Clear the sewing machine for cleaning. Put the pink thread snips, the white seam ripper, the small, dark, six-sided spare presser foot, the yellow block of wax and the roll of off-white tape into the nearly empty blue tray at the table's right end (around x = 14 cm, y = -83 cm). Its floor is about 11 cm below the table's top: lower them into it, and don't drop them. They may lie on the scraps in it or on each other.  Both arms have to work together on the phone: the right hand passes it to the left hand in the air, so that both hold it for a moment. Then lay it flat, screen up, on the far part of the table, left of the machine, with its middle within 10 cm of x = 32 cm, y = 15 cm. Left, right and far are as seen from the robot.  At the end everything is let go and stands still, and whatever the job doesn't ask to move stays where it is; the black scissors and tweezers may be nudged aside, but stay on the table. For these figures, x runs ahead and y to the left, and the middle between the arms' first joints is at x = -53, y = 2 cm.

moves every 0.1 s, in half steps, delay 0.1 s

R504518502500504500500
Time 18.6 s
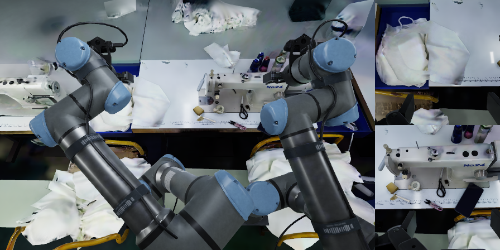C561 R578658379500587549600500500088 L429660380499589546600500503087

R510536505500506500500
R519576509500514500500
R527600512500518500500
R535632516500524500500
R539642518500524498500
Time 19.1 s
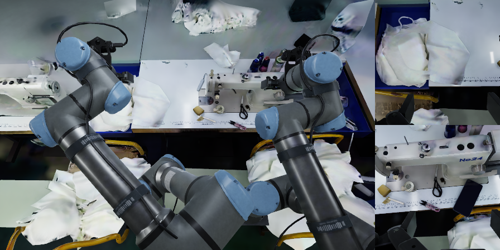C561 R581672380504587548600500491088 L429660380499589546600500503087

R539654518500526498500
R539654518500526498500
R539654518500526500500
R539654520500526500500
R539654520502526500500
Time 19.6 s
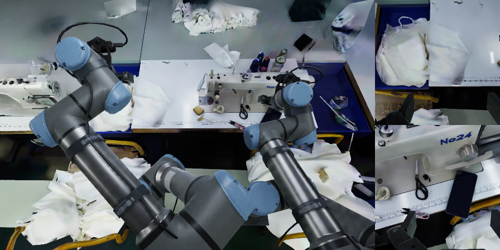C561 R590706385514587547596500472088 L429660380499589546600500503087

R539654520502526500500
R541654521500524500500
R541654521500524500500
R539652520500524498500
R539650520500524498500
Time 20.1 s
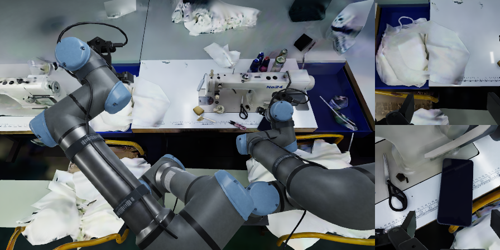C561 R599740390523587544589500454088 L429660380499589546600500503087

R533628522498518500500
R531610520498514500500
R521572521500508500500
R517554517
R509522513
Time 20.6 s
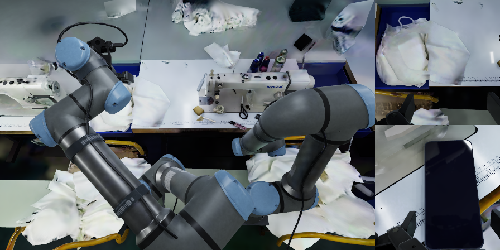C561 R605765394528587541583500444088 L429660380499589546600500503087

R504510504
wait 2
R502506504
R504512506
R506516506500498500500
R508516506
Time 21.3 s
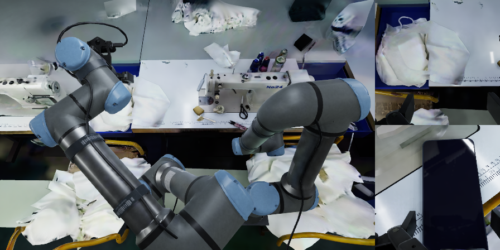C561 R606769396528587541583500444088 L429660380499589546600500503087

R508516506
R505518508500498500500
R504514506
R504512506
R506510504
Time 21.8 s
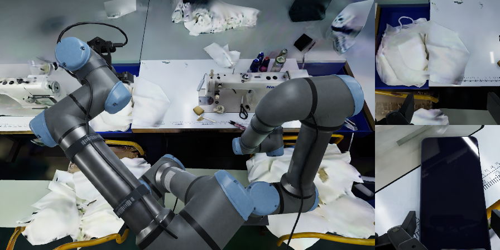C561 R607772397528587542584500445088 L429660380499589546600500503087

R504510506
R504506504
R500504502
R500502500
hold
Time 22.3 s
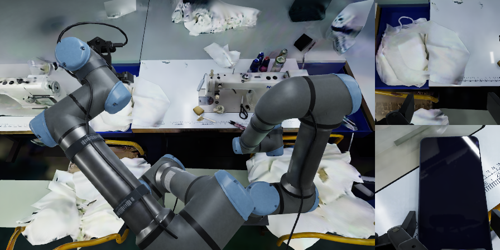C561 R608773398528587542584500445088 L429660380499589546600500503087

hold
hold
R500500500500500500460
R500500500500500500460
R500500500500500500460
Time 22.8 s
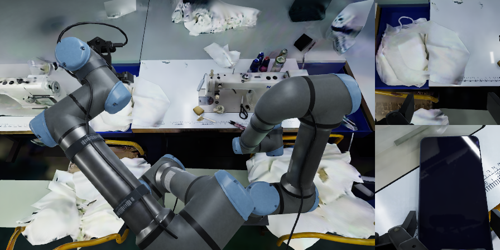C561 R608774398528587542584500445084 L429660380499589546600500503087

R500500500500500500460
R500500500500500500460
R500500500500500500460
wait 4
R498482498
R498462498
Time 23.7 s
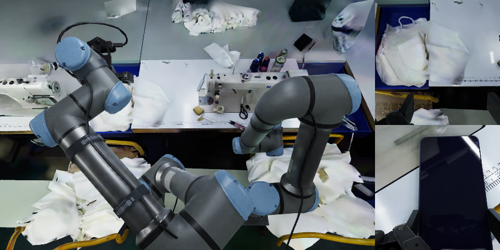C561 R608773398528587541584500445081 L429660380499589546600500503087

R484446497500494500490 L506512506500508500500
R474444496500490502490 L511522513500518500500
R442458494500478502490 L524546526500536500500
R424472495500470502490 L532562534502548500500
R400490496500460502490 L541582545502562500500
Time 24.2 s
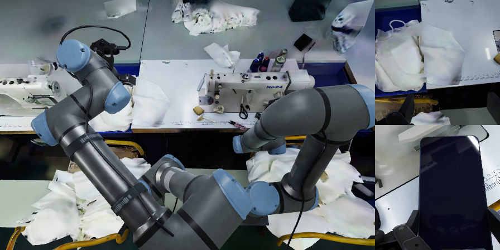C561 R601764397523587543588500452081 L432665383505589546599500489087

R396494498500458504490 L545588549502568498500
R382496499500452504490 L547594551500574498500
R374494500498448502490 L547596551500574498500
R366486502500444502490 L547596551502574500500
R366480502500444502490 L547596551502572500500
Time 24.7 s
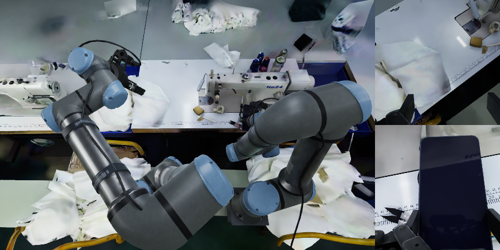C561 R576763396505588547599502487081 L442685394529588537579500439087

R366476502500442502490 L547594549502572498500
R364476504498442500490 L547594549500572498500
R361480505498442500490 L547592551500574498500
R360484503498444500490 L547594551500574500500
R360490503500444500490 L547594549500574498500
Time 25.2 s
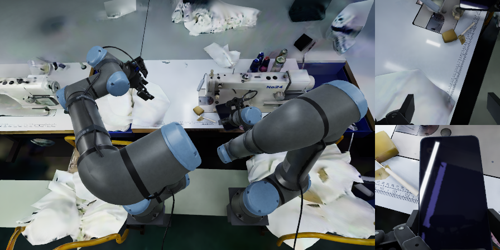C561 R546759396484589543595502531081 L452706405546588516534500406087

R359490507500444500490 L547596547500572498500
R361488517502446500490 L547596547500572498500
R362486524502446500490 L547596545500572498500
R366480534504450500490 L550594541500568498500
R371478538506450502490 L550592535500564498500
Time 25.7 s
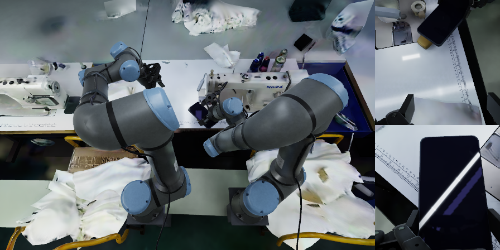C561 R515756399467589533574502568081 L463728415548587489478500402087

R391476539506460502490 L549582521500546500500
R410478536506466502490 L548570507500534500500
R438482528504478502490 L540550494500516500500
R455486521502482502490 L533536488500508500500
R479494509500492502490 L517518489
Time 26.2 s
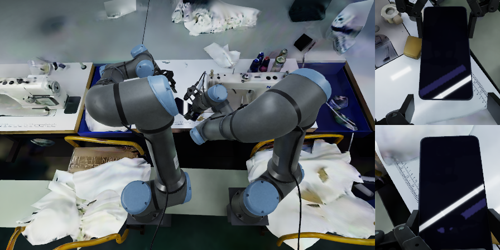C561 R494752407458587526552500585081 L473743418543587476450500413087

R490496505 L508508495
hold
hold
hold
L512508493
L523516485500500504500
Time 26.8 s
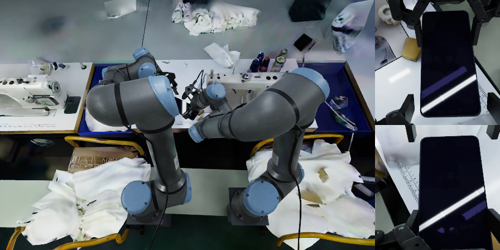C561 R491751407457587525550500586081 L474745417543587475450500413087

L529520480
L523516485
L517512487
L517512491
L515512491
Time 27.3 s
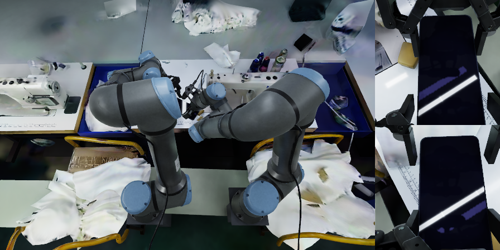C561 R492751408457587525550500586081 L479749414542587475450499413087

L514512493
L508508493
L504504496
L500502498500500502460
L500502500502500502460
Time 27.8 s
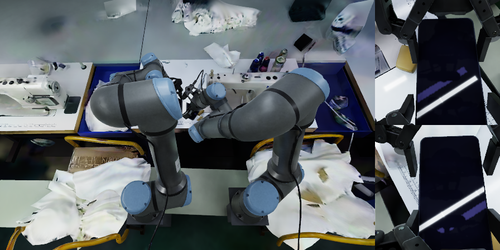C561 R492751408457587525550500586081 L482750413542588475450499413087

L500502500502500502460
L500500498500500500460
L500498498500500500460
L500498498500500500460
hold
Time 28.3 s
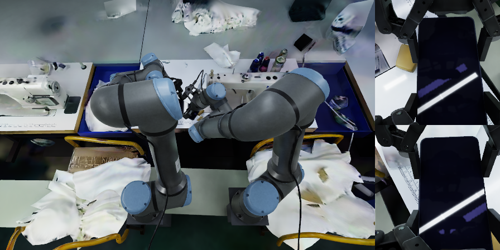C561 R491751407457587525550500586081 L482751413541588476450500413080

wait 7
R502500500500500500514
R502500500500500500507
R500500500500500500507
R500500500500500500505
hold
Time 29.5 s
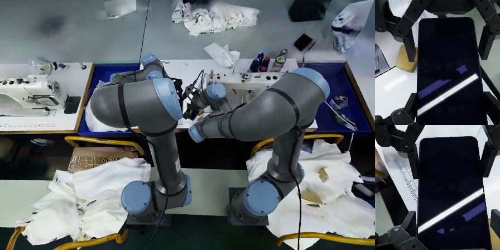C561 R492751408457587525550500586088 L482750413541588476450500413080

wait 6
R504484498
R510470495
R521444489
R529430486502502502500
R537440484504508504500 L499502520500498500490
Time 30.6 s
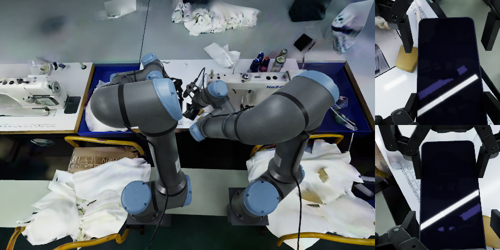C561 R494745406457587525550500586087 L482750413541588476450500413080

R543460485507514508500 L498506538500496500490
R559500486511524515485 L493510578498490498490
R571520486517532519485 L490514600498488498490
R574552497519536523486 L486516633498484498490
R572568506521538523500 L485518645500482500490
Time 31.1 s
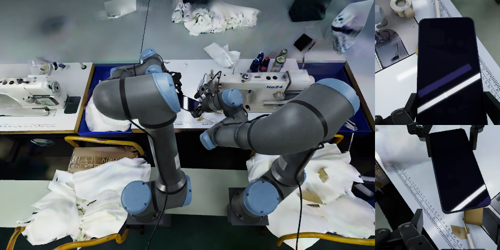C561 R505741403453579539563499578073 L480752427543588478455500411080

R554578527519532521500 L484522655498480498490
R540578537517528517500 L484524655498480498490
R517572547513518511500 L483530653498480498490
R505568546509514509500 L483534653500478498490
R492548540504506504500 L483540647500480498490
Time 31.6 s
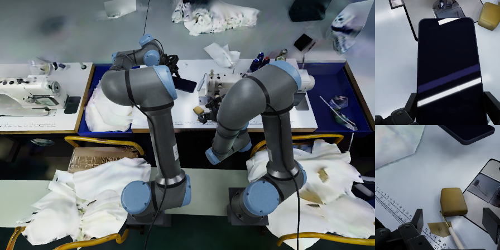C561 R514757410453566559578499562073 L477756461546587484469500405080

R488536529 L483544643500480498490
R491516515 L487546619498484498490
R498510506 L490548598498486498490
L492550558500492500490
L494552532
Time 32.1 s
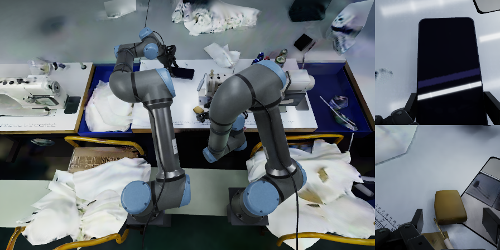C561 R513763415454565561579500561073 L474765488549587491481500402080

L498542508
L500532504
L500516502
L500510500
L500504500498500498514
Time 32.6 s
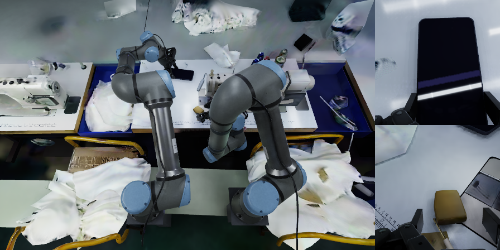C561 R513763415454565561579500561073 L474772491549587491482500402080

L500504500498500498507
L500504502500500500507
L498504502500498500506
L498504500
hold
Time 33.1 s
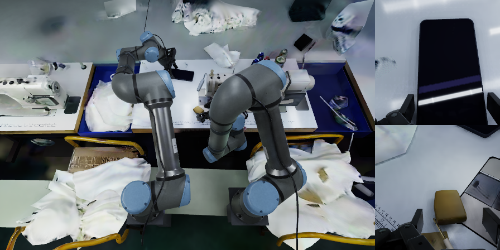C561 R513763415454565561579500561073 L474772491549587491483500402087

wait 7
L496486500
L492470502
L484434503
L478404507
L472386506
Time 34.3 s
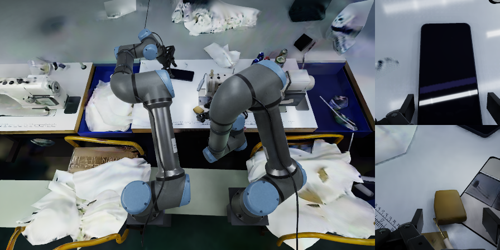C561 R513763415454565561579500561073 L472766491550586491483499401087

L472386506
L478410507
L484432505
L492466502
L496480502
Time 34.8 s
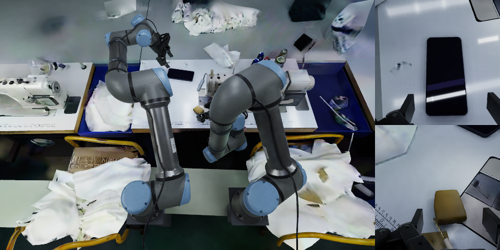C561 R513763415454565561579500561073 L467747492550586491483499401087

L500492500
L500494500
hold
L500496500
L500496500
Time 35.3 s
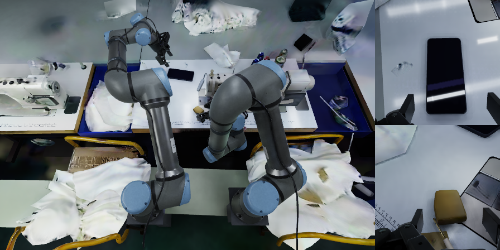C561 R513763415454565561579500561073 L467746492550586491483500401087

hold
hold
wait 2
R508498495498494498463
R515498489494486496463
R525496480491478491464
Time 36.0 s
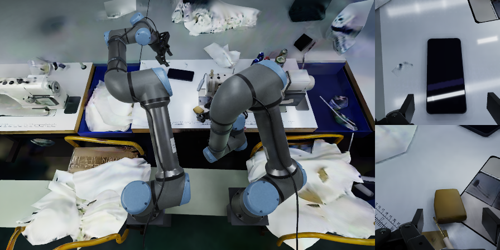C561 R514763414453566559578500562064 L467746492549586491483500401087

R529496478491474491481
R534494476491472489500
R534494476491470489500
R534492476491470487500
R534492476491472487500
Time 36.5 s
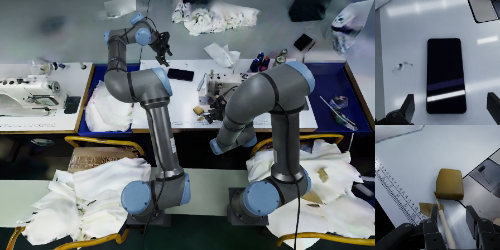C561 R521763409448574543564500577036 L467746492549586491483500401087

R533494478491472487500
R531492478493472488500
R527494484495476490500
R521494485497482492500
R510496495498490496500
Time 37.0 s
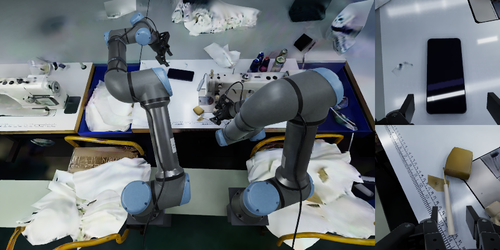C561 R528763403448581527546500589036 L467746492549586491483500401087

R504494500
R498496504
R498496504
R498496502
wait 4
R490516505
R479530509500498500500
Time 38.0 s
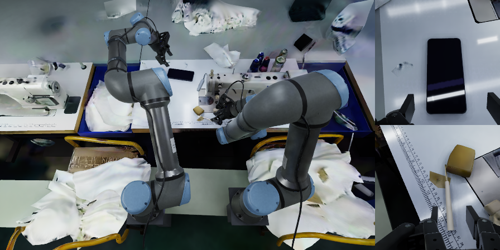C561 R528762403448582525543500590036 L467746492549586491483500401087

R471544512
R473546510500496500500
R479536509
R486526505
R494510502500500500464
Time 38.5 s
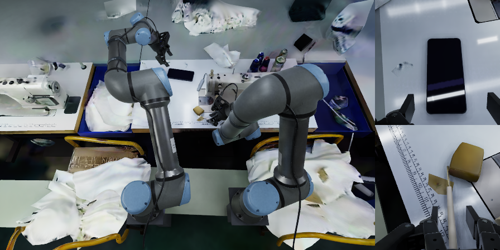C561 R523770405448582524542500591036 L467746492549586491483500401087

R498508500500500500464
R502502500500500500465
R502504498500500500481
R502502498500500500492
R500502498500500500492
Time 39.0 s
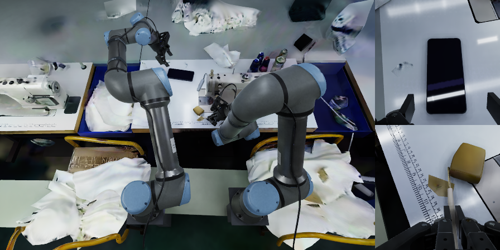C561 R523771406448582524542500591008 L467746492549586491483500401087

R502502498498500500492
hold
hold
hold
hold
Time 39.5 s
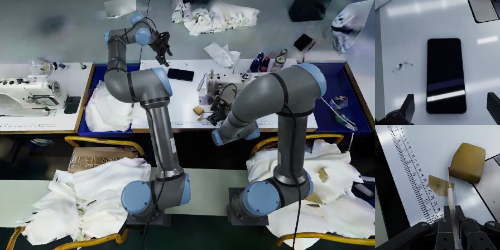C561 R523771406447582524542500591008 L467746492549586491483500401087

R502480498
R504458498
R506442498
R506444498
R504466498
R500484500
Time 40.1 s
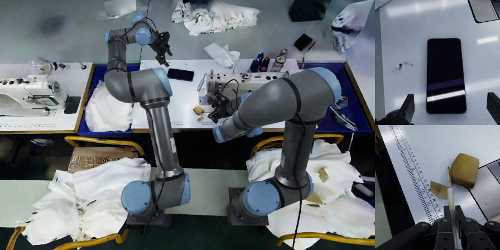C561 R524762405448582523542500591008 L467746492549586491483500401087

hold
hold
R504484498
R510468499
R540456496502504500492
R568456496502508500492
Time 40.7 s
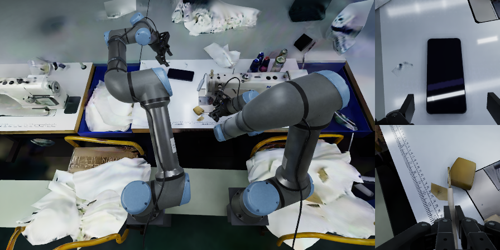C561 R525758405448582524542500591008 L467746492549586491483500401087

R613464495502512500492
R637470494500514502492
R657488492500516502492
R659498492500516500492
R661514492502516500492
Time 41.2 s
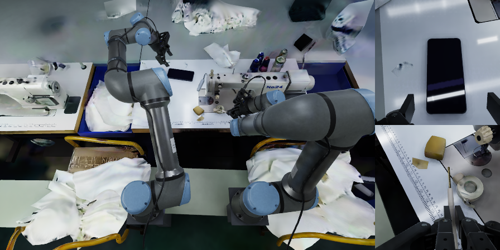C561 R552752403450582529551501586008 L467746492549586491483500401087

R661520494502516500492
R661530494500516500492
R659532494500514498492
R659532494500514500492
R659532496502516500492
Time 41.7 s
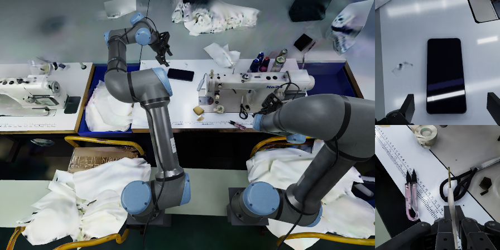C561 R588758402454582535561500580008 L467746492549586491483500401087

R660528498502518502492
R660526500502518502492
R662516502502518502492
R662510506502518502492
R662504508504520502492
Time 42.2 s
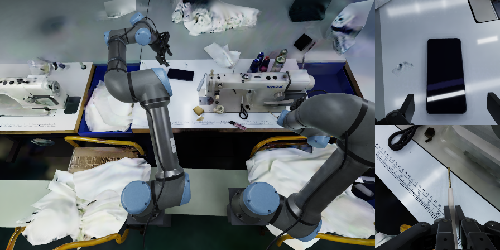C561 R624763402458581542571500571009 L467746492549586491483500401087

R662502510504520504492
R662498512504522504492
R661496516504520502492
R659500520504520502492
R659504522504520502492
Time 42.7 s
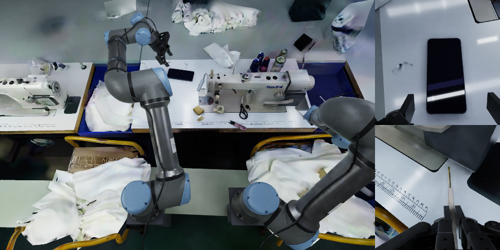C561 R660763404464578550581500558009 L467746492549586491483500401087

R647522527502518502492
R634534530500516500492
R604562534496508498492
R582578535492504496492
R544606539490498495492
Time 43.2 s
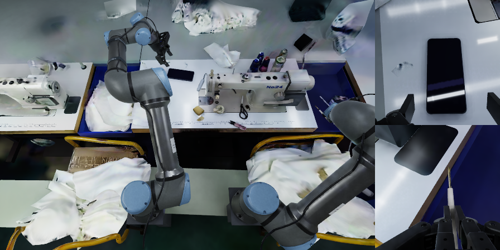C561 R690770411470578554587500549009 L467746492549586491483500401087

R525620544490498495492
R504614538494498498492
R496596530
R491564517
R493544514
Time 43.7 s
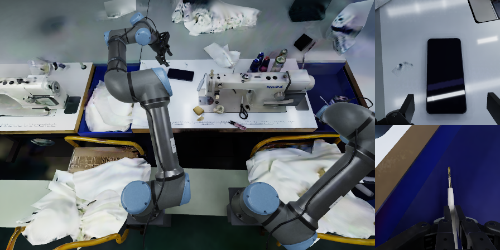C561 R694793419471582550587500550009 L467746492549586491483500401087

R498518508498500500515
R500508504498500500515
R500502502500500500515
R500500502500500498505
hold
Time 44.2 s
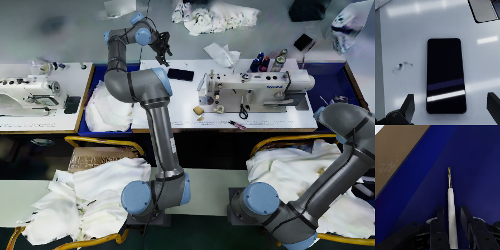C561 R693797420471582550587500550023 L467746492549586491483500401087

hold
hold
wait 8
R504480494 L495492484
R507462488 L492486467
R501422480500502502500 L482470433
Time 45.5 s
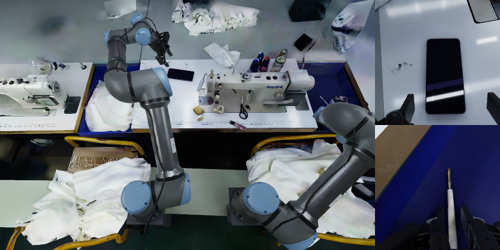C561 R693795420472582549587500550023 L466745491550586491483500401087

R495400476500506502500 L475462410
R471386476498514502540 L467448380
R455390479496518502540 L464442370
R423400483496524502540 L461438359
R407406488496526502540 L460440361
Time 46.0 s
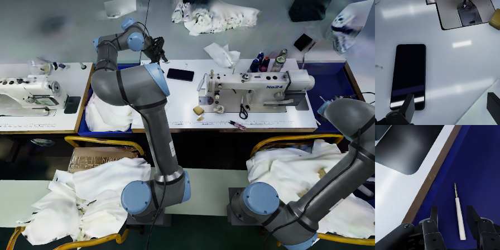C561 R688774415475583550591502542044 L461735467550586491483500401087

R376426488496530502528 L463440359
R362438489496532502515 L463440359
R346462489498532500500 L463440359
R344472490498530500500 L461442359
R342486492496528500500 L463442359
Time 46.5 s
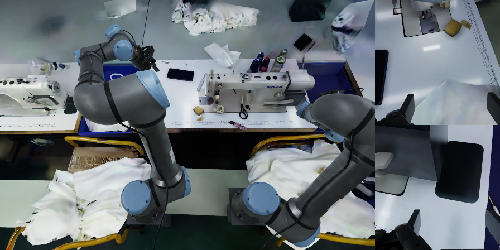C561 R659759412487584553598503520078 L452722436550586491483500401087

R342490492496528500500 L463440357
R340496492496528498500 L462442361
R340498492498528498500 L464444366
R340498492498528498500 L469454388
R340500492498528498500 L474460404
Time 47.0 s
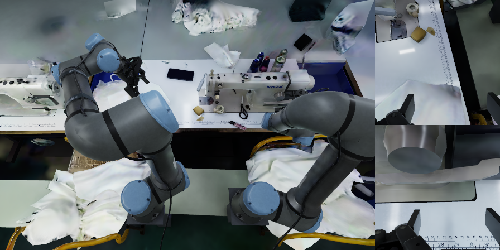C561 R623757410499585552600502498078 L444709405549586491483500401087

R340498490496526498500 L482474435
R340496490496526498500 L487480451
R340490490496526500500 L493492478
R340486490496528500500 L497496490
R340482490496528500500
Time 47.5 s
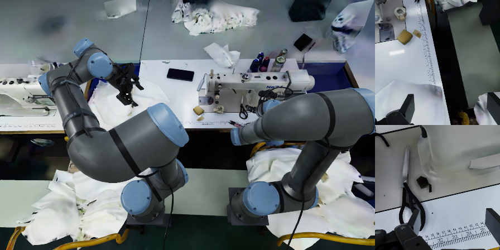C561 R587756408511587549597501477078 L441703393549587492483500401087

R340480488496528498500
R342480492496528500500
R340478496496528500500
R341482504498530500500
R339486506498532500500
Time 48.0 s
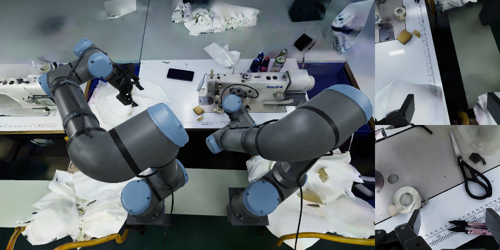C561 R551752406522588542590499456078 L441703392549587491483500401087

R343498518500532500500
R344510524502532500500
R358524533504530498500
R370530534504530498500
R404536534502524498500
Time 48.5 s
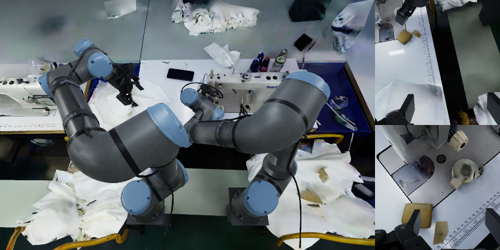C561 R517753411532587537576500435078 L441703392549587491483500401087

R428538530502518498500
R470540524500510498500
R491538519
R505524510
R502512504
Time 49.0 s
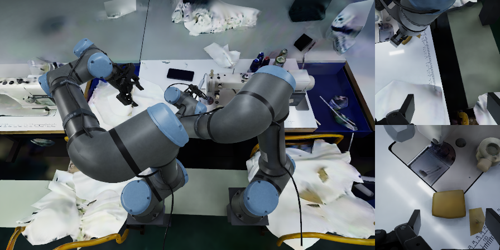C561 R506760417536587534569500427078 L441703392549586491483500401087

hold
hold
R506518506
R511532511
R519546517
R521548517
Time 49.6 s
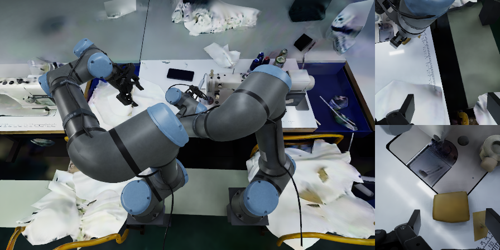C561 R507764418536587534569500427078 L441703392549586491483500401087

R519540513
R513530509
R508514504500498500460
R506508502500498498460
R504502500500500498460
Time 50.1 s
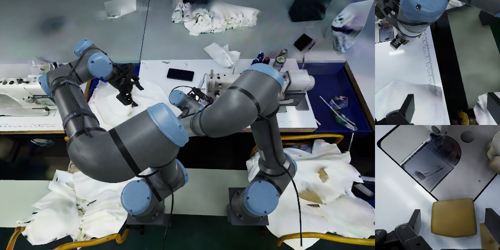C561 R510771421536587534569500428069 L441703392549586491483500401087

R502502498500500498460
R500502498500500500460
R500502498500500500460
R502502498500500500460
hold
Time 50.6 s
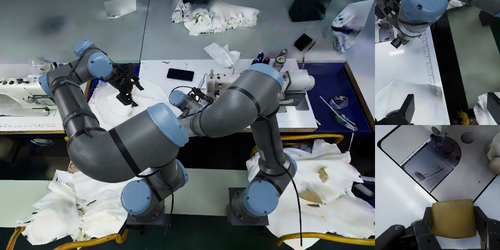C561 R510771421536587535569500428052 L441703392549586491483500401087

hold
hold
hold
R500478498
R498456496
R496440496
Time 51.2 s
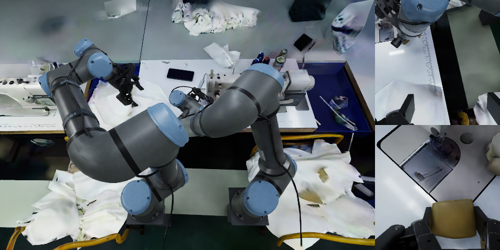C561 R510769420536586535569500428052 L441703392549586491483500401087

R494444498
R496466500
R496482502
R498496502
R498496502
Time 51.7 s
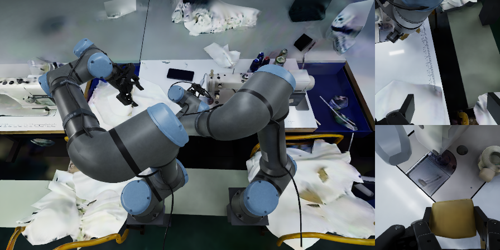C561 R510761420536586535569500428052 L441703392549586491483500401087

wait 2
R500482498
R502466494
R523456479502492500490
R544458467502484498490
R591470452502474498490
R617478449504470498490
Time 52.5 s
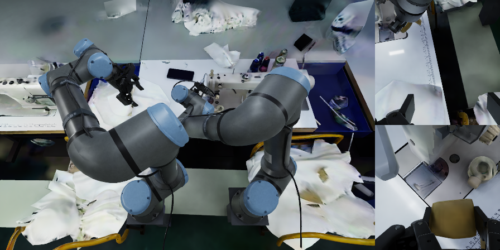C561 R515754416534586538574500432052 L441703392549586491483500401087

R649498457504470498490
R654508469504474496490
R663520484502478498490
R663522488500480498490
R665526494500484500490
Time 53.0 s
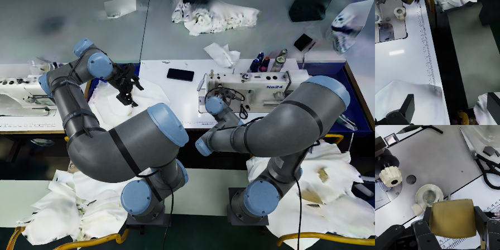C561 R547754409527585546586501449052 L441703392549586491483500401087

R663530494500486498490
R665530496500488498490
R666528498498488498490
R666524498498492500490
R668522498
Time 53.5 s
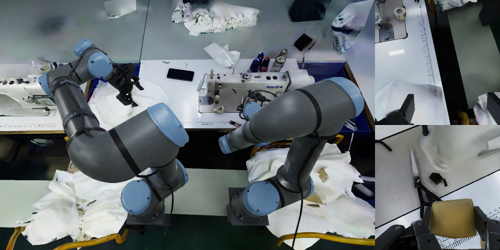C561 R584760408522584549591500459052 L441703392549586491483500401087

R666516498
R668514500
R668506498498502500490
R668504498496506500490
R667498496496510502490
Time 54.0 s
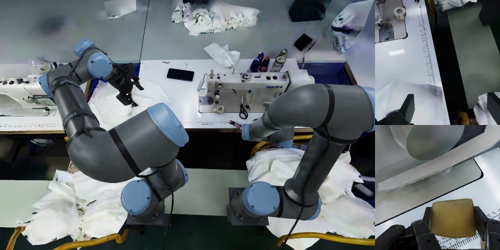C561 R621762408522585548591500459052 L441703392549586491483500401087

R666498498496512502490
R666496498498514502490
R666498500498516500490
R664504502498518502490
R664510504496520502490
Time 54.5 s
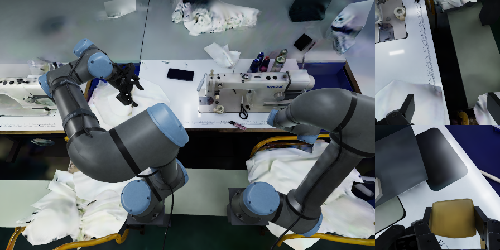C561 R658761409526586544586500450052 L441703392549586491483500401087

R660528512496522502490
R655544518498522502490
R642572529498522500490
R630590536500522500490
R602610538498520500490
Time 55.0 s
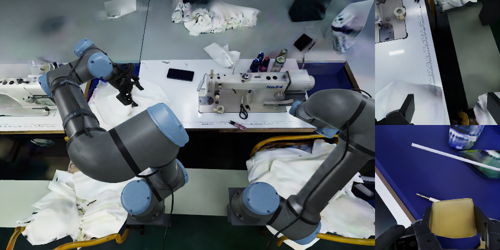C561 R693769413532587539577500436052 L441703392549586491483500401087

R584618535500516500490
R549612523500510500490
R529600512
R508570502
R506550500
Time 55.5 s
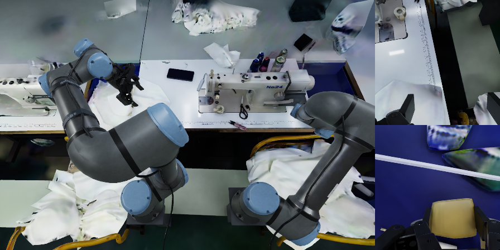C561 R707792420535586536571500429052 L441703392549586491483500401087

R502524498498500500515
R502514498498500500515
R500504498498500500515
R500504498500500500510
R500504498
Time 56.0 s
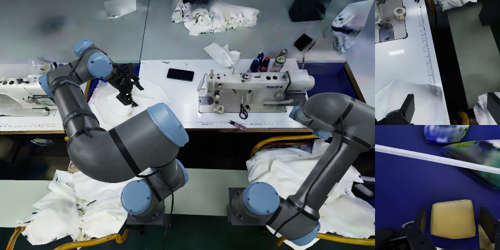C561 R707796420535587535571500429067 L441703392549586491483500401087

hold
R498504498
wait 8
R500480500
R498462498
R486426493500498500500
R475404490502496500500
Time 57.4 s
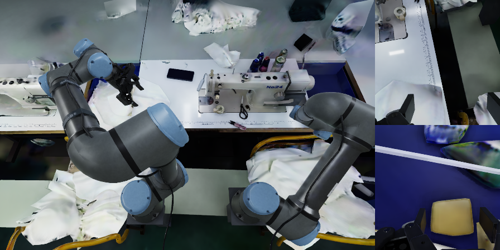C561 R707793419535587535571500429067 L441703392549586491483500401087

R443388480504488500521
R420388473508482500521
R392396467508474500521
R382404467508474500508
R368422470508472500500
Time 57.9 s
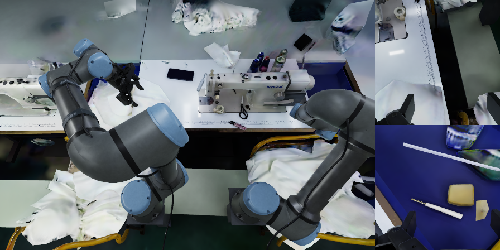C561 R691772413530586542579503438088 L441703392549586491483500401087

R363432474508474500500
R355452481506472498500
R351462485506474498500
R344478490506474496500
R344484492506476496500
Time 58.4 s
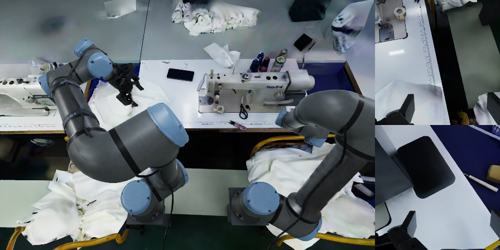C561 R659760407520583551590505456088 L441703392549586491483500401087

R344490496504476494500
R346492496504478496500
R344492498504478496500
R344490498504478496500
R344484500504476496500
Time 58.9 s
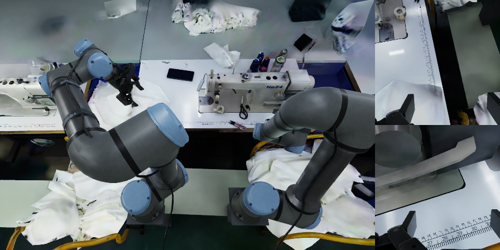C561 R624759406513581557596504473088 L441703392549586491483500401087

R346480502504476496500
R343478504504478496500
R343480506506478498500
R343484510506478498500
R345490512504478498500
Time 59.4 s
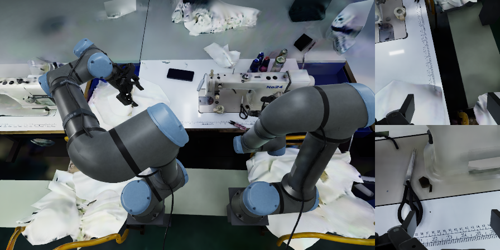C561 R589755406504579561600502491088 L441703392549586491483500401087

R343498516504478498500
R342504520504478498500
R352514523504478498500
R360518525504480498500
R388522527502484500500
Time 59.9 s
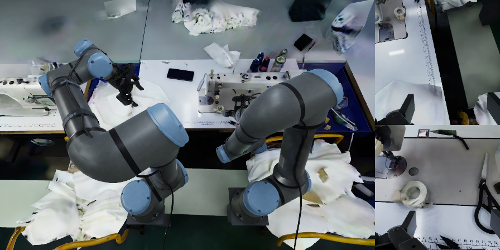C561 R554756410495577563600500508088 L441703392549586491483500401087

R410524529502488500500
R450526529502494500500
R472526526
R493516518
R495506510
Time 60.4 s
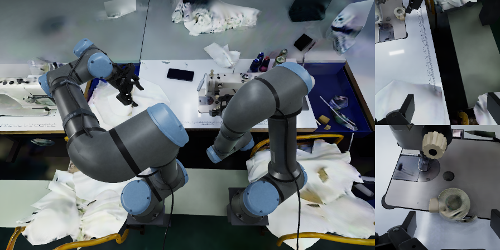C561 R540762416490577564599500515088 L441703392549586491483500401087

hold
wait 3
R497512512
R497524522
R496538532
R496540534
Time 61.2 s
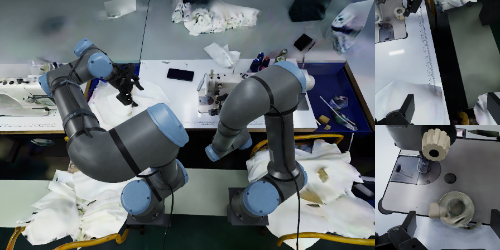C561 R539765419490576564599500515088 L441703392549586491483500401087

R496534528500502500500
R499524520
R500510508500502500460
R500504504500500500460
R500500500500500500460
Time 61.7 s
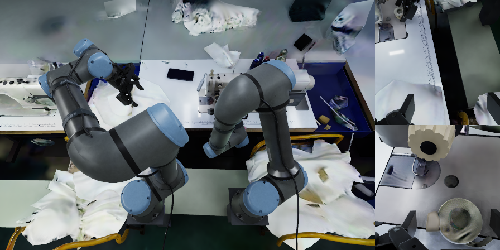C561 R538771423491577564599500514078 L441703392549586491483500401087

R500498500500500500460
R500498500500500500460
R500498500500500500460
R500498500500500500460
R500498500500500500460
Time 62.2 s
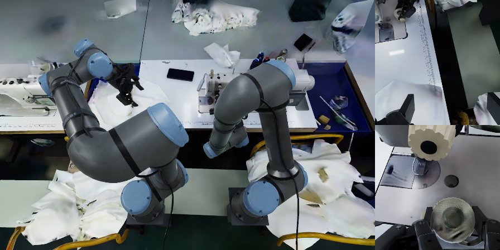C561 R538771423491577564599500514050 L441703392549586491483500401087

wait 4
R500478498
R502456496
R500442494
R500448494
R500468496
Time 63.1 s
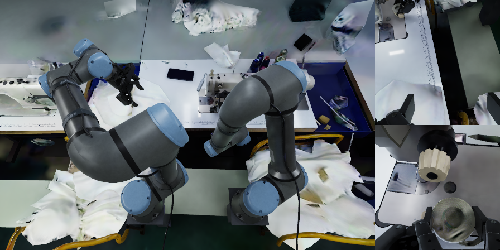C561 R538764423491577564599500514050 L441703392549586491483500401087

R500486498
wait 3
R506488496
R510474495
R537472484498500498490
R561480478
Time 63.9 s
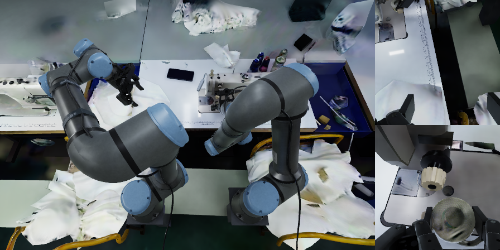C561 R540758422491577564599500514050 L441703392549586491483500401087

R605494462494498498490
R627498456494498498490
R649506451492496498490
R651508453494498498490
R657510456492498498490
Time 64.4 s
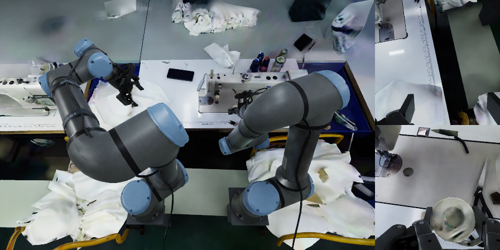C561 R565757413492580560599499515050 L441703392549586491483500401087

R655512457492500498490
R658512466492500498490
R658512474492500500490
R659512488490502499490
R658510500488504499490
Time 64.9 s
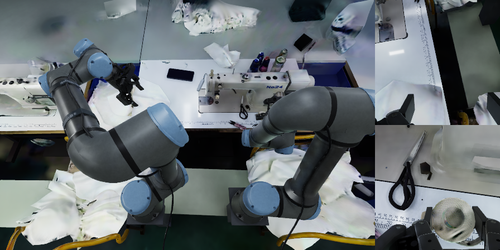C561 R600760405493583555599498516050 L441703392549586491483500401087

R659506516488506499490
R659504524488508499490
R659502524488508501490
R659500520488508501490
R659500514488508501490
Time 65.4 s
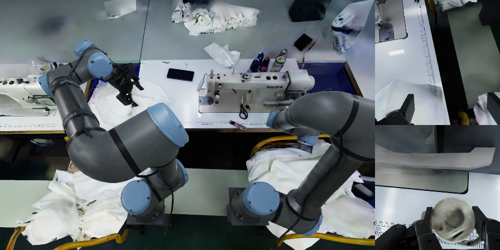C561 R635761408496588547599499511050 L441703392549586491483500401087

R660502512488508501490
R660508506488506501490
R660512502488506501490
R657528496488506501490
R655540492488508499490
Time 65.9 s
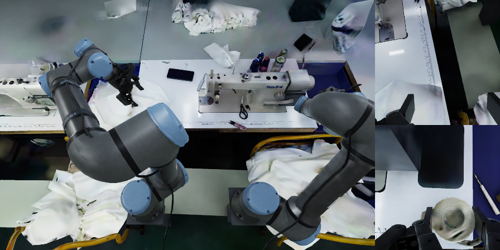C561 R671762410497592539600501506050 L441703392549586491483500401087

R641568483490506499490
R630586478490506499490
R598610478492504500490
R575618483494504498490
R537610492
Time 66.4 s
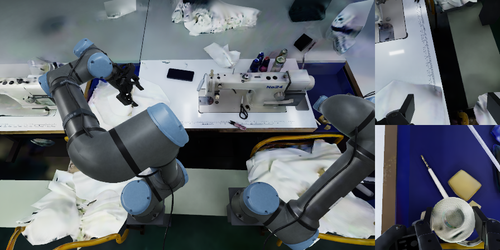C561 R699779407499595532600500501050 L441703392549586491483500401087

R520596501
R504564506
R504546506
R502520504500500500515
R502512502500502500515
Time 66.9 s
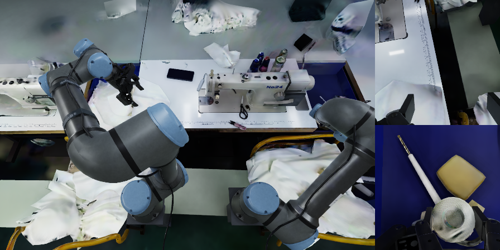C561 R703796407500595531600500500050 L441703392549586491483500401087

R500502502500500500515
R500502500498500500510
hold
hold
hold
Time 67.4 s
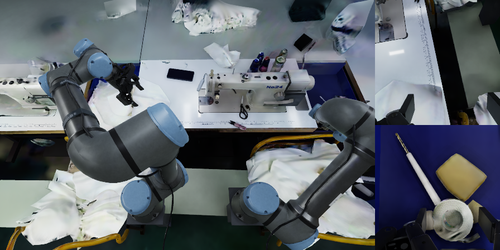C561 R703796407500595530600500500065 L441703392549586491483500401087

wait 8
R500482498
R498464496
R491428491502498500500
R483406487502496502500
R453390489500488502484
R428390492498480504484
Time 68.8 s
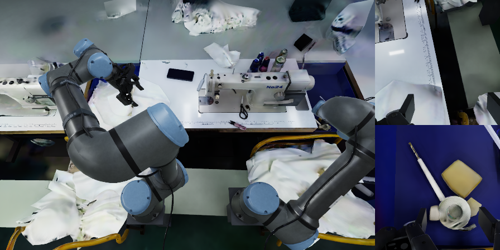C561 R701785405499595531600501502064 L441703392549586491483500401087

R394400493498472502484
R380410493498470502500
R364432490498468502500
R358444489498468502500
R355462485500468500500
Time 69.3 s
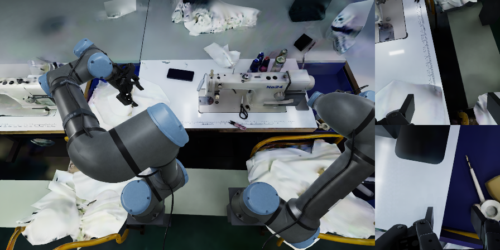C561 R676765404491596527597503523048 L441703392549586491483500401087

R353470485500468498500
R351478483500468498500
R349480483500468498500
R351478481500468498500
R351476481500468496500
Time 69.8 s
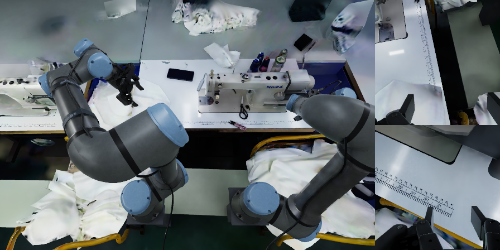C561 R643760400485596524588503547048 L441703392549586491483500401087

R353472481500470496500
R351472481500470498500
R353472481500470498500
R351476483500468498500
R351486483500468498500
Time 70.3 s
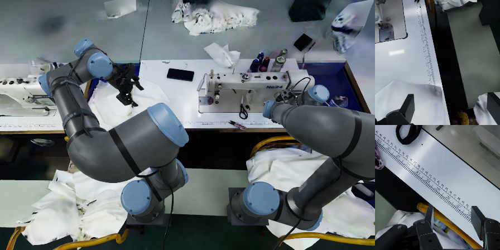C561 R609754396481596519574501567048 L441703392549586491483500401087

R351494485500470498500
R359506487500472498500
R366512490500474498500
R394524493500480498500
R416528495500484498500
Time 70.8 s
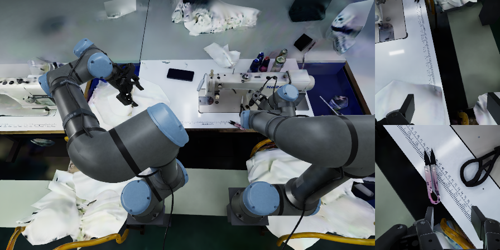C561 R577755393479597514557501582048 L441703392549586491483500401087

R454534499502492500500
R472534500
R492524500
R496510498
hold
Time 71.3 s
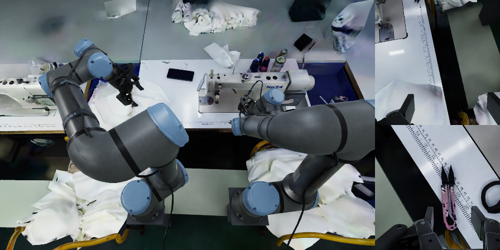C561 R568761393478596514553500585048 L441703392549586491483500401087

hold
R496518500
R492538503
R488554505498498500500
R488554505
R490540503
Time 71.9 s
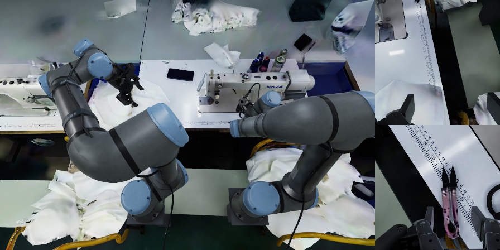C561 R567768394478597513553500585048 L441703392549586491483500401087

R492526505
R498512502500500500460
R500506500500500500460
R500500500502500500460
R500500500502500500470
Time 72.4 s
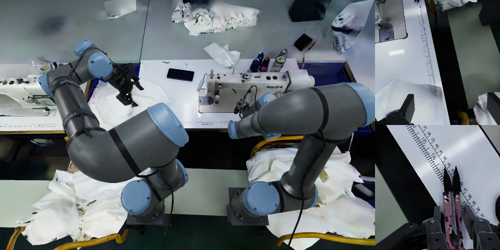C561 R565772394478597513552501585024 L441703392549586491483500401087

R500500500500500500482
R500500500500500498483
R500500500500500498483
hold
hold
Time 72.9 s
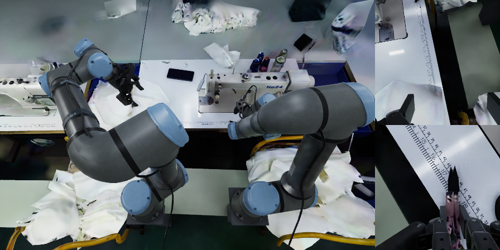C561 R565772394478597514552500585018 L441703392549586491483500401087

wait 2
R502476498
R502454498
R502440500
R502444504
R502466502
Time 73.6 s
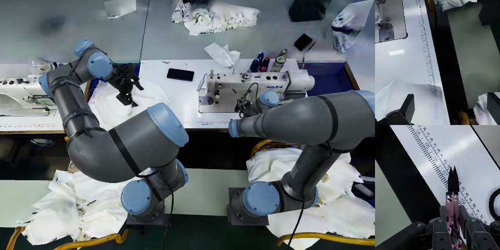C561 R566765394478597513552500585018 L441703392549586491483500401087

R502482504
hold
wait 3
R504484502
R508468500
R538458502500504502490
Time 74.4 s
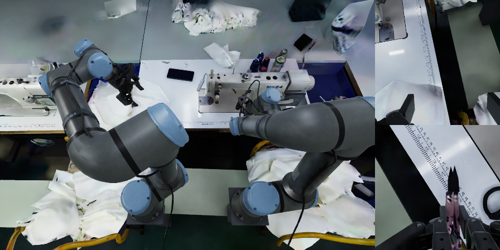C561 R566761394478597513552500585018 L441703392549586491483500401087

R564460506500508502490
R610468511500514500490
R632472512500516500490
R655486514500518500490
R658498512500518500490
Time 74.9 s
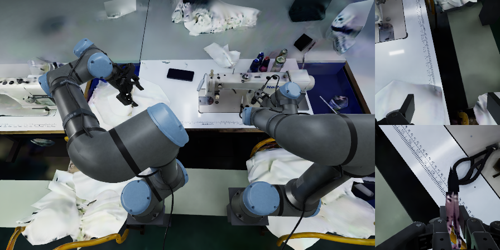C561 R586753396479597515559500581018 L441703392549586491483500401087

R660514512500520500490
R658522512500520500490
R657534514498520500490
R655538516498518500490
R655538518500518500490
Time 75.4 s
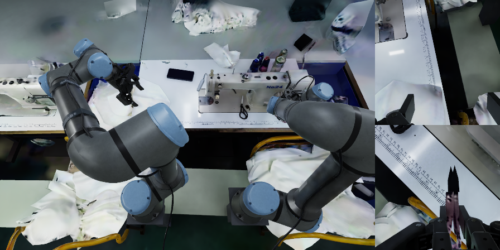C561 R622757399482597518571500571018 L441703392549586491483500401087

R657538518500520500490
R657530522500520502490
R657526526500520502490
R656514532502520502490
R654512536502520502490
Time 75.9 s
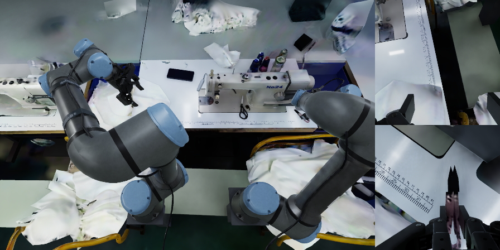C561 R657763404484596521580500559018 L441703392549586491483500401087

R654508540502522502490
R654510542500522502490
R654516544500522500490
R651524545500520500490
R650536543500520500490
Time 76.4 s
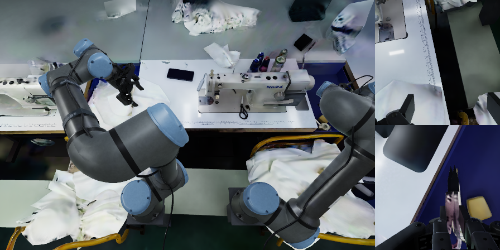C561 R692765414487596525589500545018 L441703392549586491483500401087

R648542543498522500490
R644552543498520500490
R640560543496520500490
R616568537498516500490
R592572532498514500490
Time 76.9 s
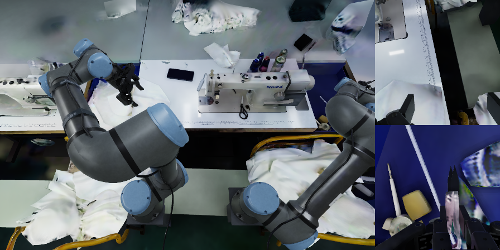C561 R725775424492596525595500531018 L441703392549586491483500401087

R551578521498508500490
R529580516
R506566506
R502546508
R498524504500500500518
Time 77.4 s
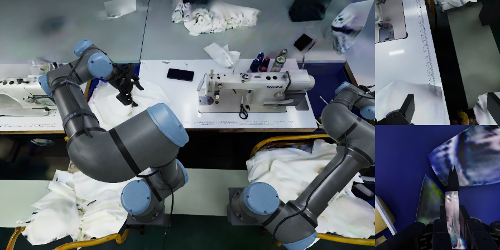C561 R734790428493597525597500526018 L441703392549586491483500401087

R498512502500500500518
R498504500500500500518
R496504500500500500510
hold
hold
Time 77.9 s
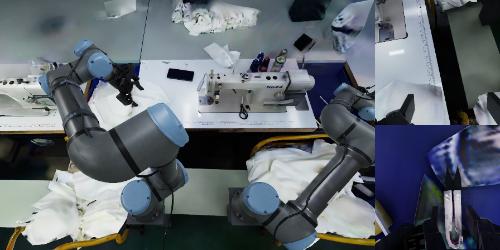C561 R734792428493597525597500526036 L441703392549586491483500401087

hold
hold
hold
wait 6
R502482498
R502462494
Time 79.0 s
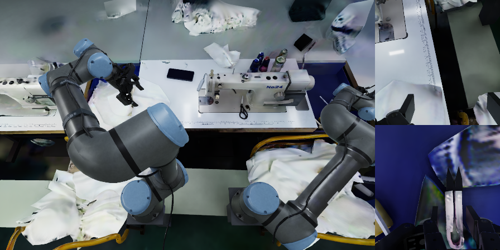C561 R734792429493597525597500526036 L441703392549586491483500401087

R489438489500504500500
R477428483502506502500
R439428478506512502513
R409434476510516505513
R375444472514522505513
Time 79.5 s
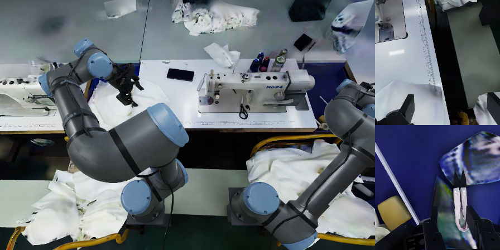C561 R728779426493596527598501522043 L441703392549586491483500401087

R367448472516524505500
R358458471516526503500
R356460471516528503500
R353466473516528503500
R353468473516528503500
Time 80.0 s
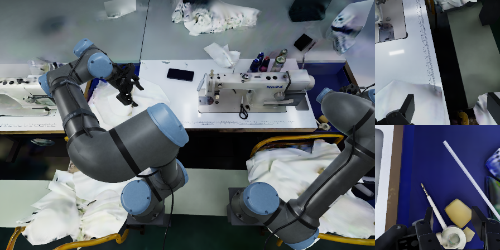C561 R697769419497592539600502502049 L441703392549586491483500401087

R353478477516528501500
R353482477516530499500
R353490475516530497500
R354492471516528497500
R354492465516524497500
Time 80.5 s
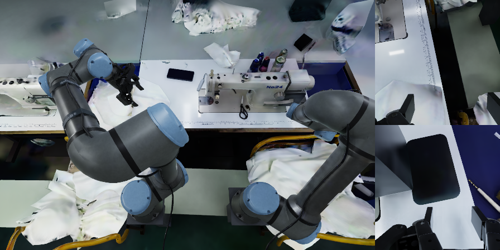C561 R664764413508586550598503480049 L441703392549586491483500401087

R354490463516522497500
R352488463516522495500
R352488467516524495500
R353486477516526495500
R353486485516528495500
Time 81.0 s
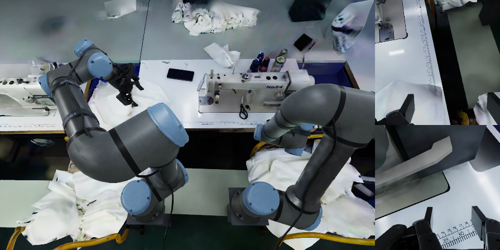C561 R631761405521579558593503462049 L441703392549586491483500401087

R355488507514534495500
R356490521512538495500
R365492548510542495500
R372492558508544495500
R390494569506544494500
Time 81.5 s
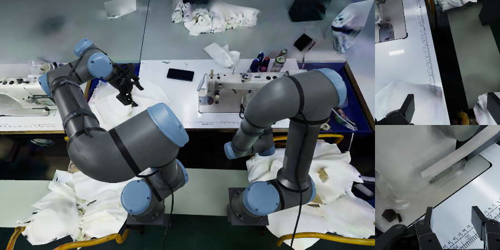C561 R599759409541571557579504438049 L441703392549586491483500401087

R403498570506540496500
R432506560504530496500
R451514551502524498500
R482526531500514498500
R497530524500508500500
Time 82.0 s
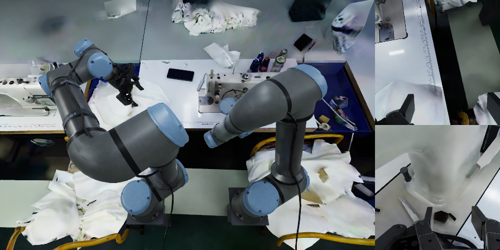C561 R582760422556568547560505420049 L441703392549586491483500401087

R505522508
R504510506
hold
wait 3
R504508502
R506514502500502500500
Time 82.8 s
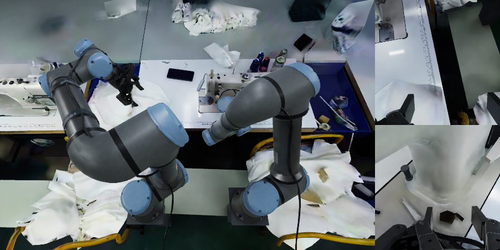C561 R582763424557568546558505419049 L441703392549586491483500401087

R508518504
R508518504500504500500
R510518507
R510518505500504500500
R510518505
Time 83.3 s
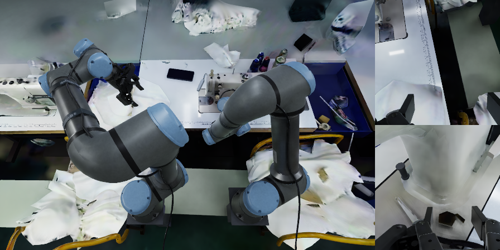C561 R583766425558568544557505418049 L441703392549586491483500401087

R510518505
R510518507
R508516506
R504510504
R502504502
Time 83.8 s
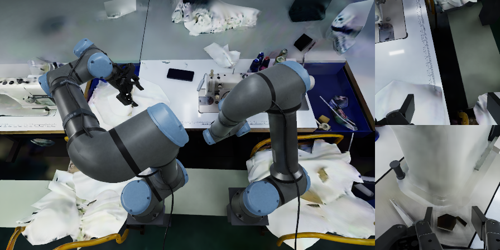C561 R585770427558568544556505417049 L441703392549586491483500401087

hold
hold
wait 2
R500502498500502500460
R500502500500502500460
R500500500500500500460
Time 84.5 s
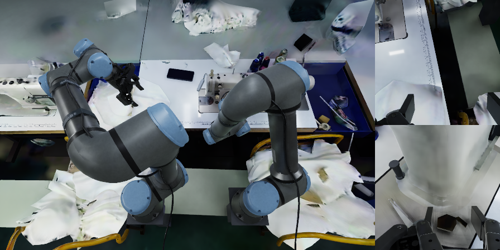C561 R585771427559568544556505417041 L441703392549586491483500401087

R500498500500500500466
R500500498500500500466
R500500498500502500466
hold
hold
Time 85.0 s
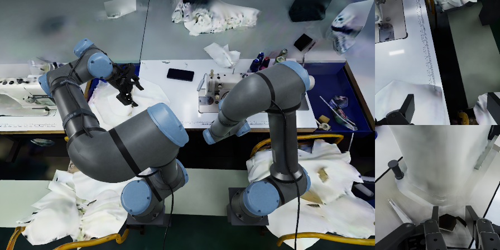C561 R585771427559568543555505417035 L441703392549586491483500401087

hold
hold
R492484496
R487470491
R483460487
R483462487
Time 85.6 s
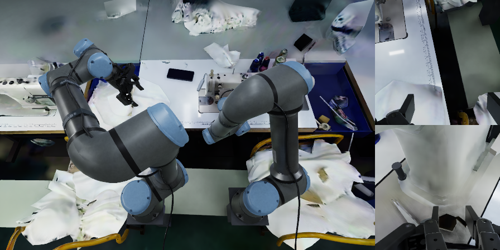C561 R584767426559568543555505417035 L441703392549586491483500401087

R489476489
R496490496
hold
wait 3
R495490490
R487480481500498500490
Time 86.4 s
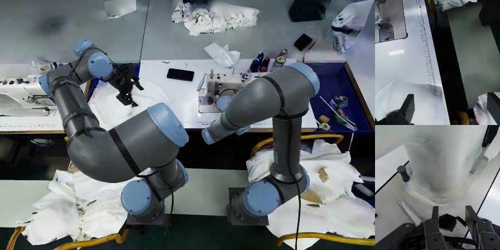C561 R582763424559568543555505417035 L441703392549586491483500401087

R500472462500494500490
R521474451502490502490
R564478434502484504490
R593482426504480506490
R628494432502478506490
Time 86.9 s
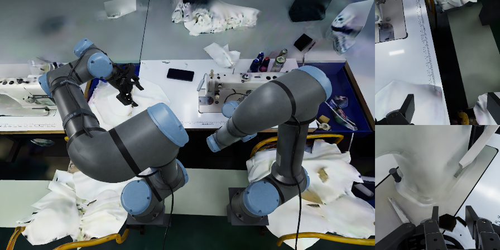C561 R588758414554569548561507421035 L441703392549586491483500401087

R641502449500480506490
R656514474498484506490
R657516488496486508490
R658512502498488508490
R660508504497488510490
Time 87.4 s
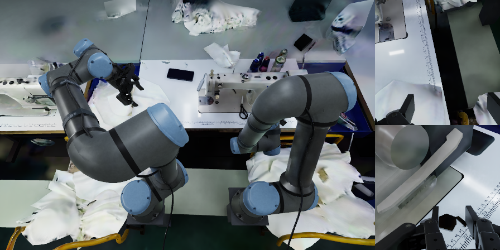C561 R620759406543572555571510430035 L441703392549586491483500401087

R660500506497490510490
R660494504497490512490
R658490506497490512490
R660492508497488512490
R653508521498488508490
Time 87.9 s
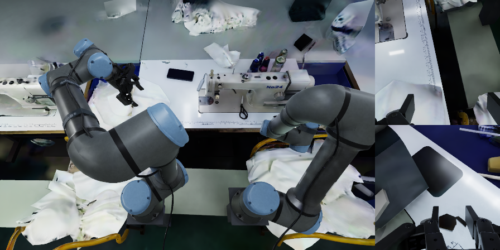C561 R656759408533576556575515436035 L441703392549586491483500401087

R648522531496486504490
R633548552496486498490
R624566564494486494490
R605590577497486490490
R595598580495486488490
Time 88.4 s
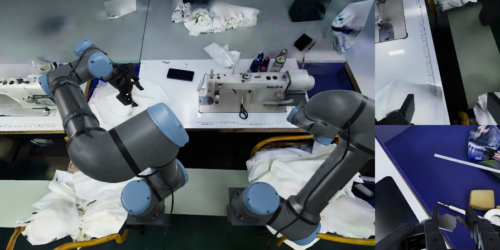C561 R687767418527578557582513444035 L441703392549586491483500401087

R575608577497488488490
R564608572497492490490
R543600551498496494490
R530586538
R511562521
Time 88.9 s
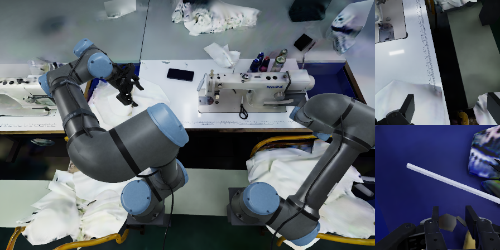C561 R703789433529577557586506449035 L441703392549586491483500401087

R507544516
R502520508500498500515
R500510504500498500515
R498500500500498500515
R498502498500500500510
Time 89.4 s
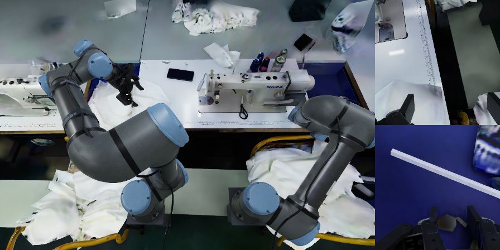C561 R704796436528577558587505450044 L441703392549586491483500401087

R500502498
R500500500
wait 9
R496484494
R493466488
R486436471
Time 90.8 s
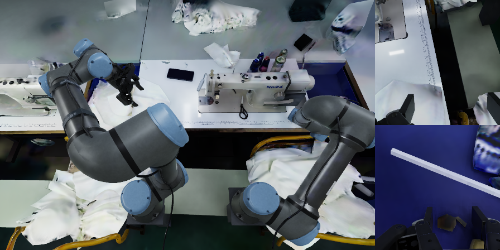C561 R704796435528577558587505450050 L441703392549586491483500401087

R484416461500502502500
R474410434500506506500
R469412416499510510500
R469422414499510510500
R474426428500508508500
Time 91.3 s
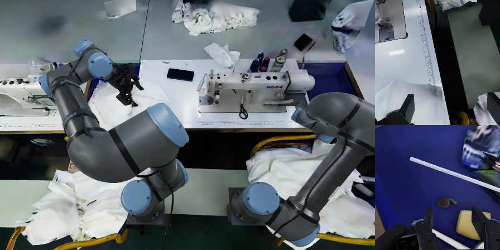C561 R698779422527578556584509447050 L441703392549586491483500401087

R484430463500502502500
R493428486
R505428520500494492500
R508430539501492490500
R509442543501490488500
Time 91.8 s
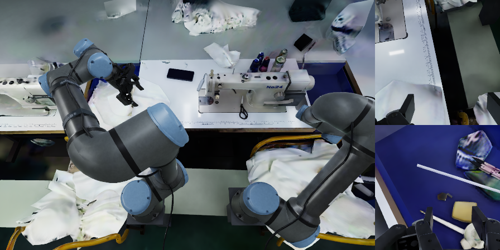C561 R696764417528578556584509446050 L441703392549586491483500401087

R506456532502492492500
R503478516502496496500
R501488510
R500494504
R498496502
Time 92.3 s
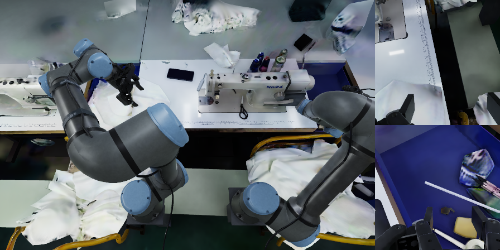C561 R698757423529577557586506450050 L441703392549586491483500401087

R498496502
R498496500
hold
hold
hold
hold
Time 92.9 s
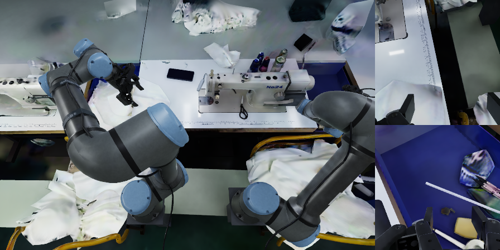C561 R697757423529577558586506450050 L441703392549586491483500401087

hold
hold
hold
hold
hold
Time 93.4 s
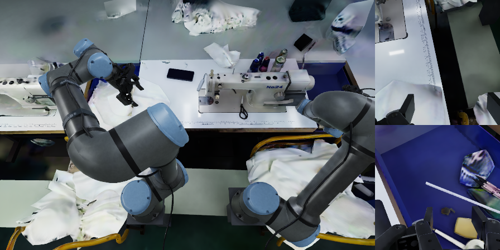C561 R697757423529577558586506450050 L441703392549586491483500401087

hold
hold
hold
hold
hold
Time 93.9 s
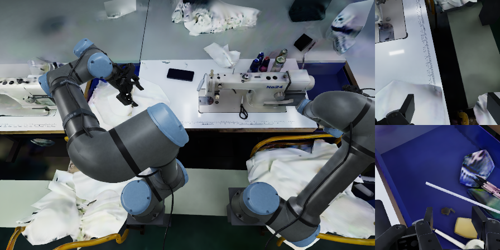C561 R697757423529577558586506450050 L441703392549586491483500401087

done
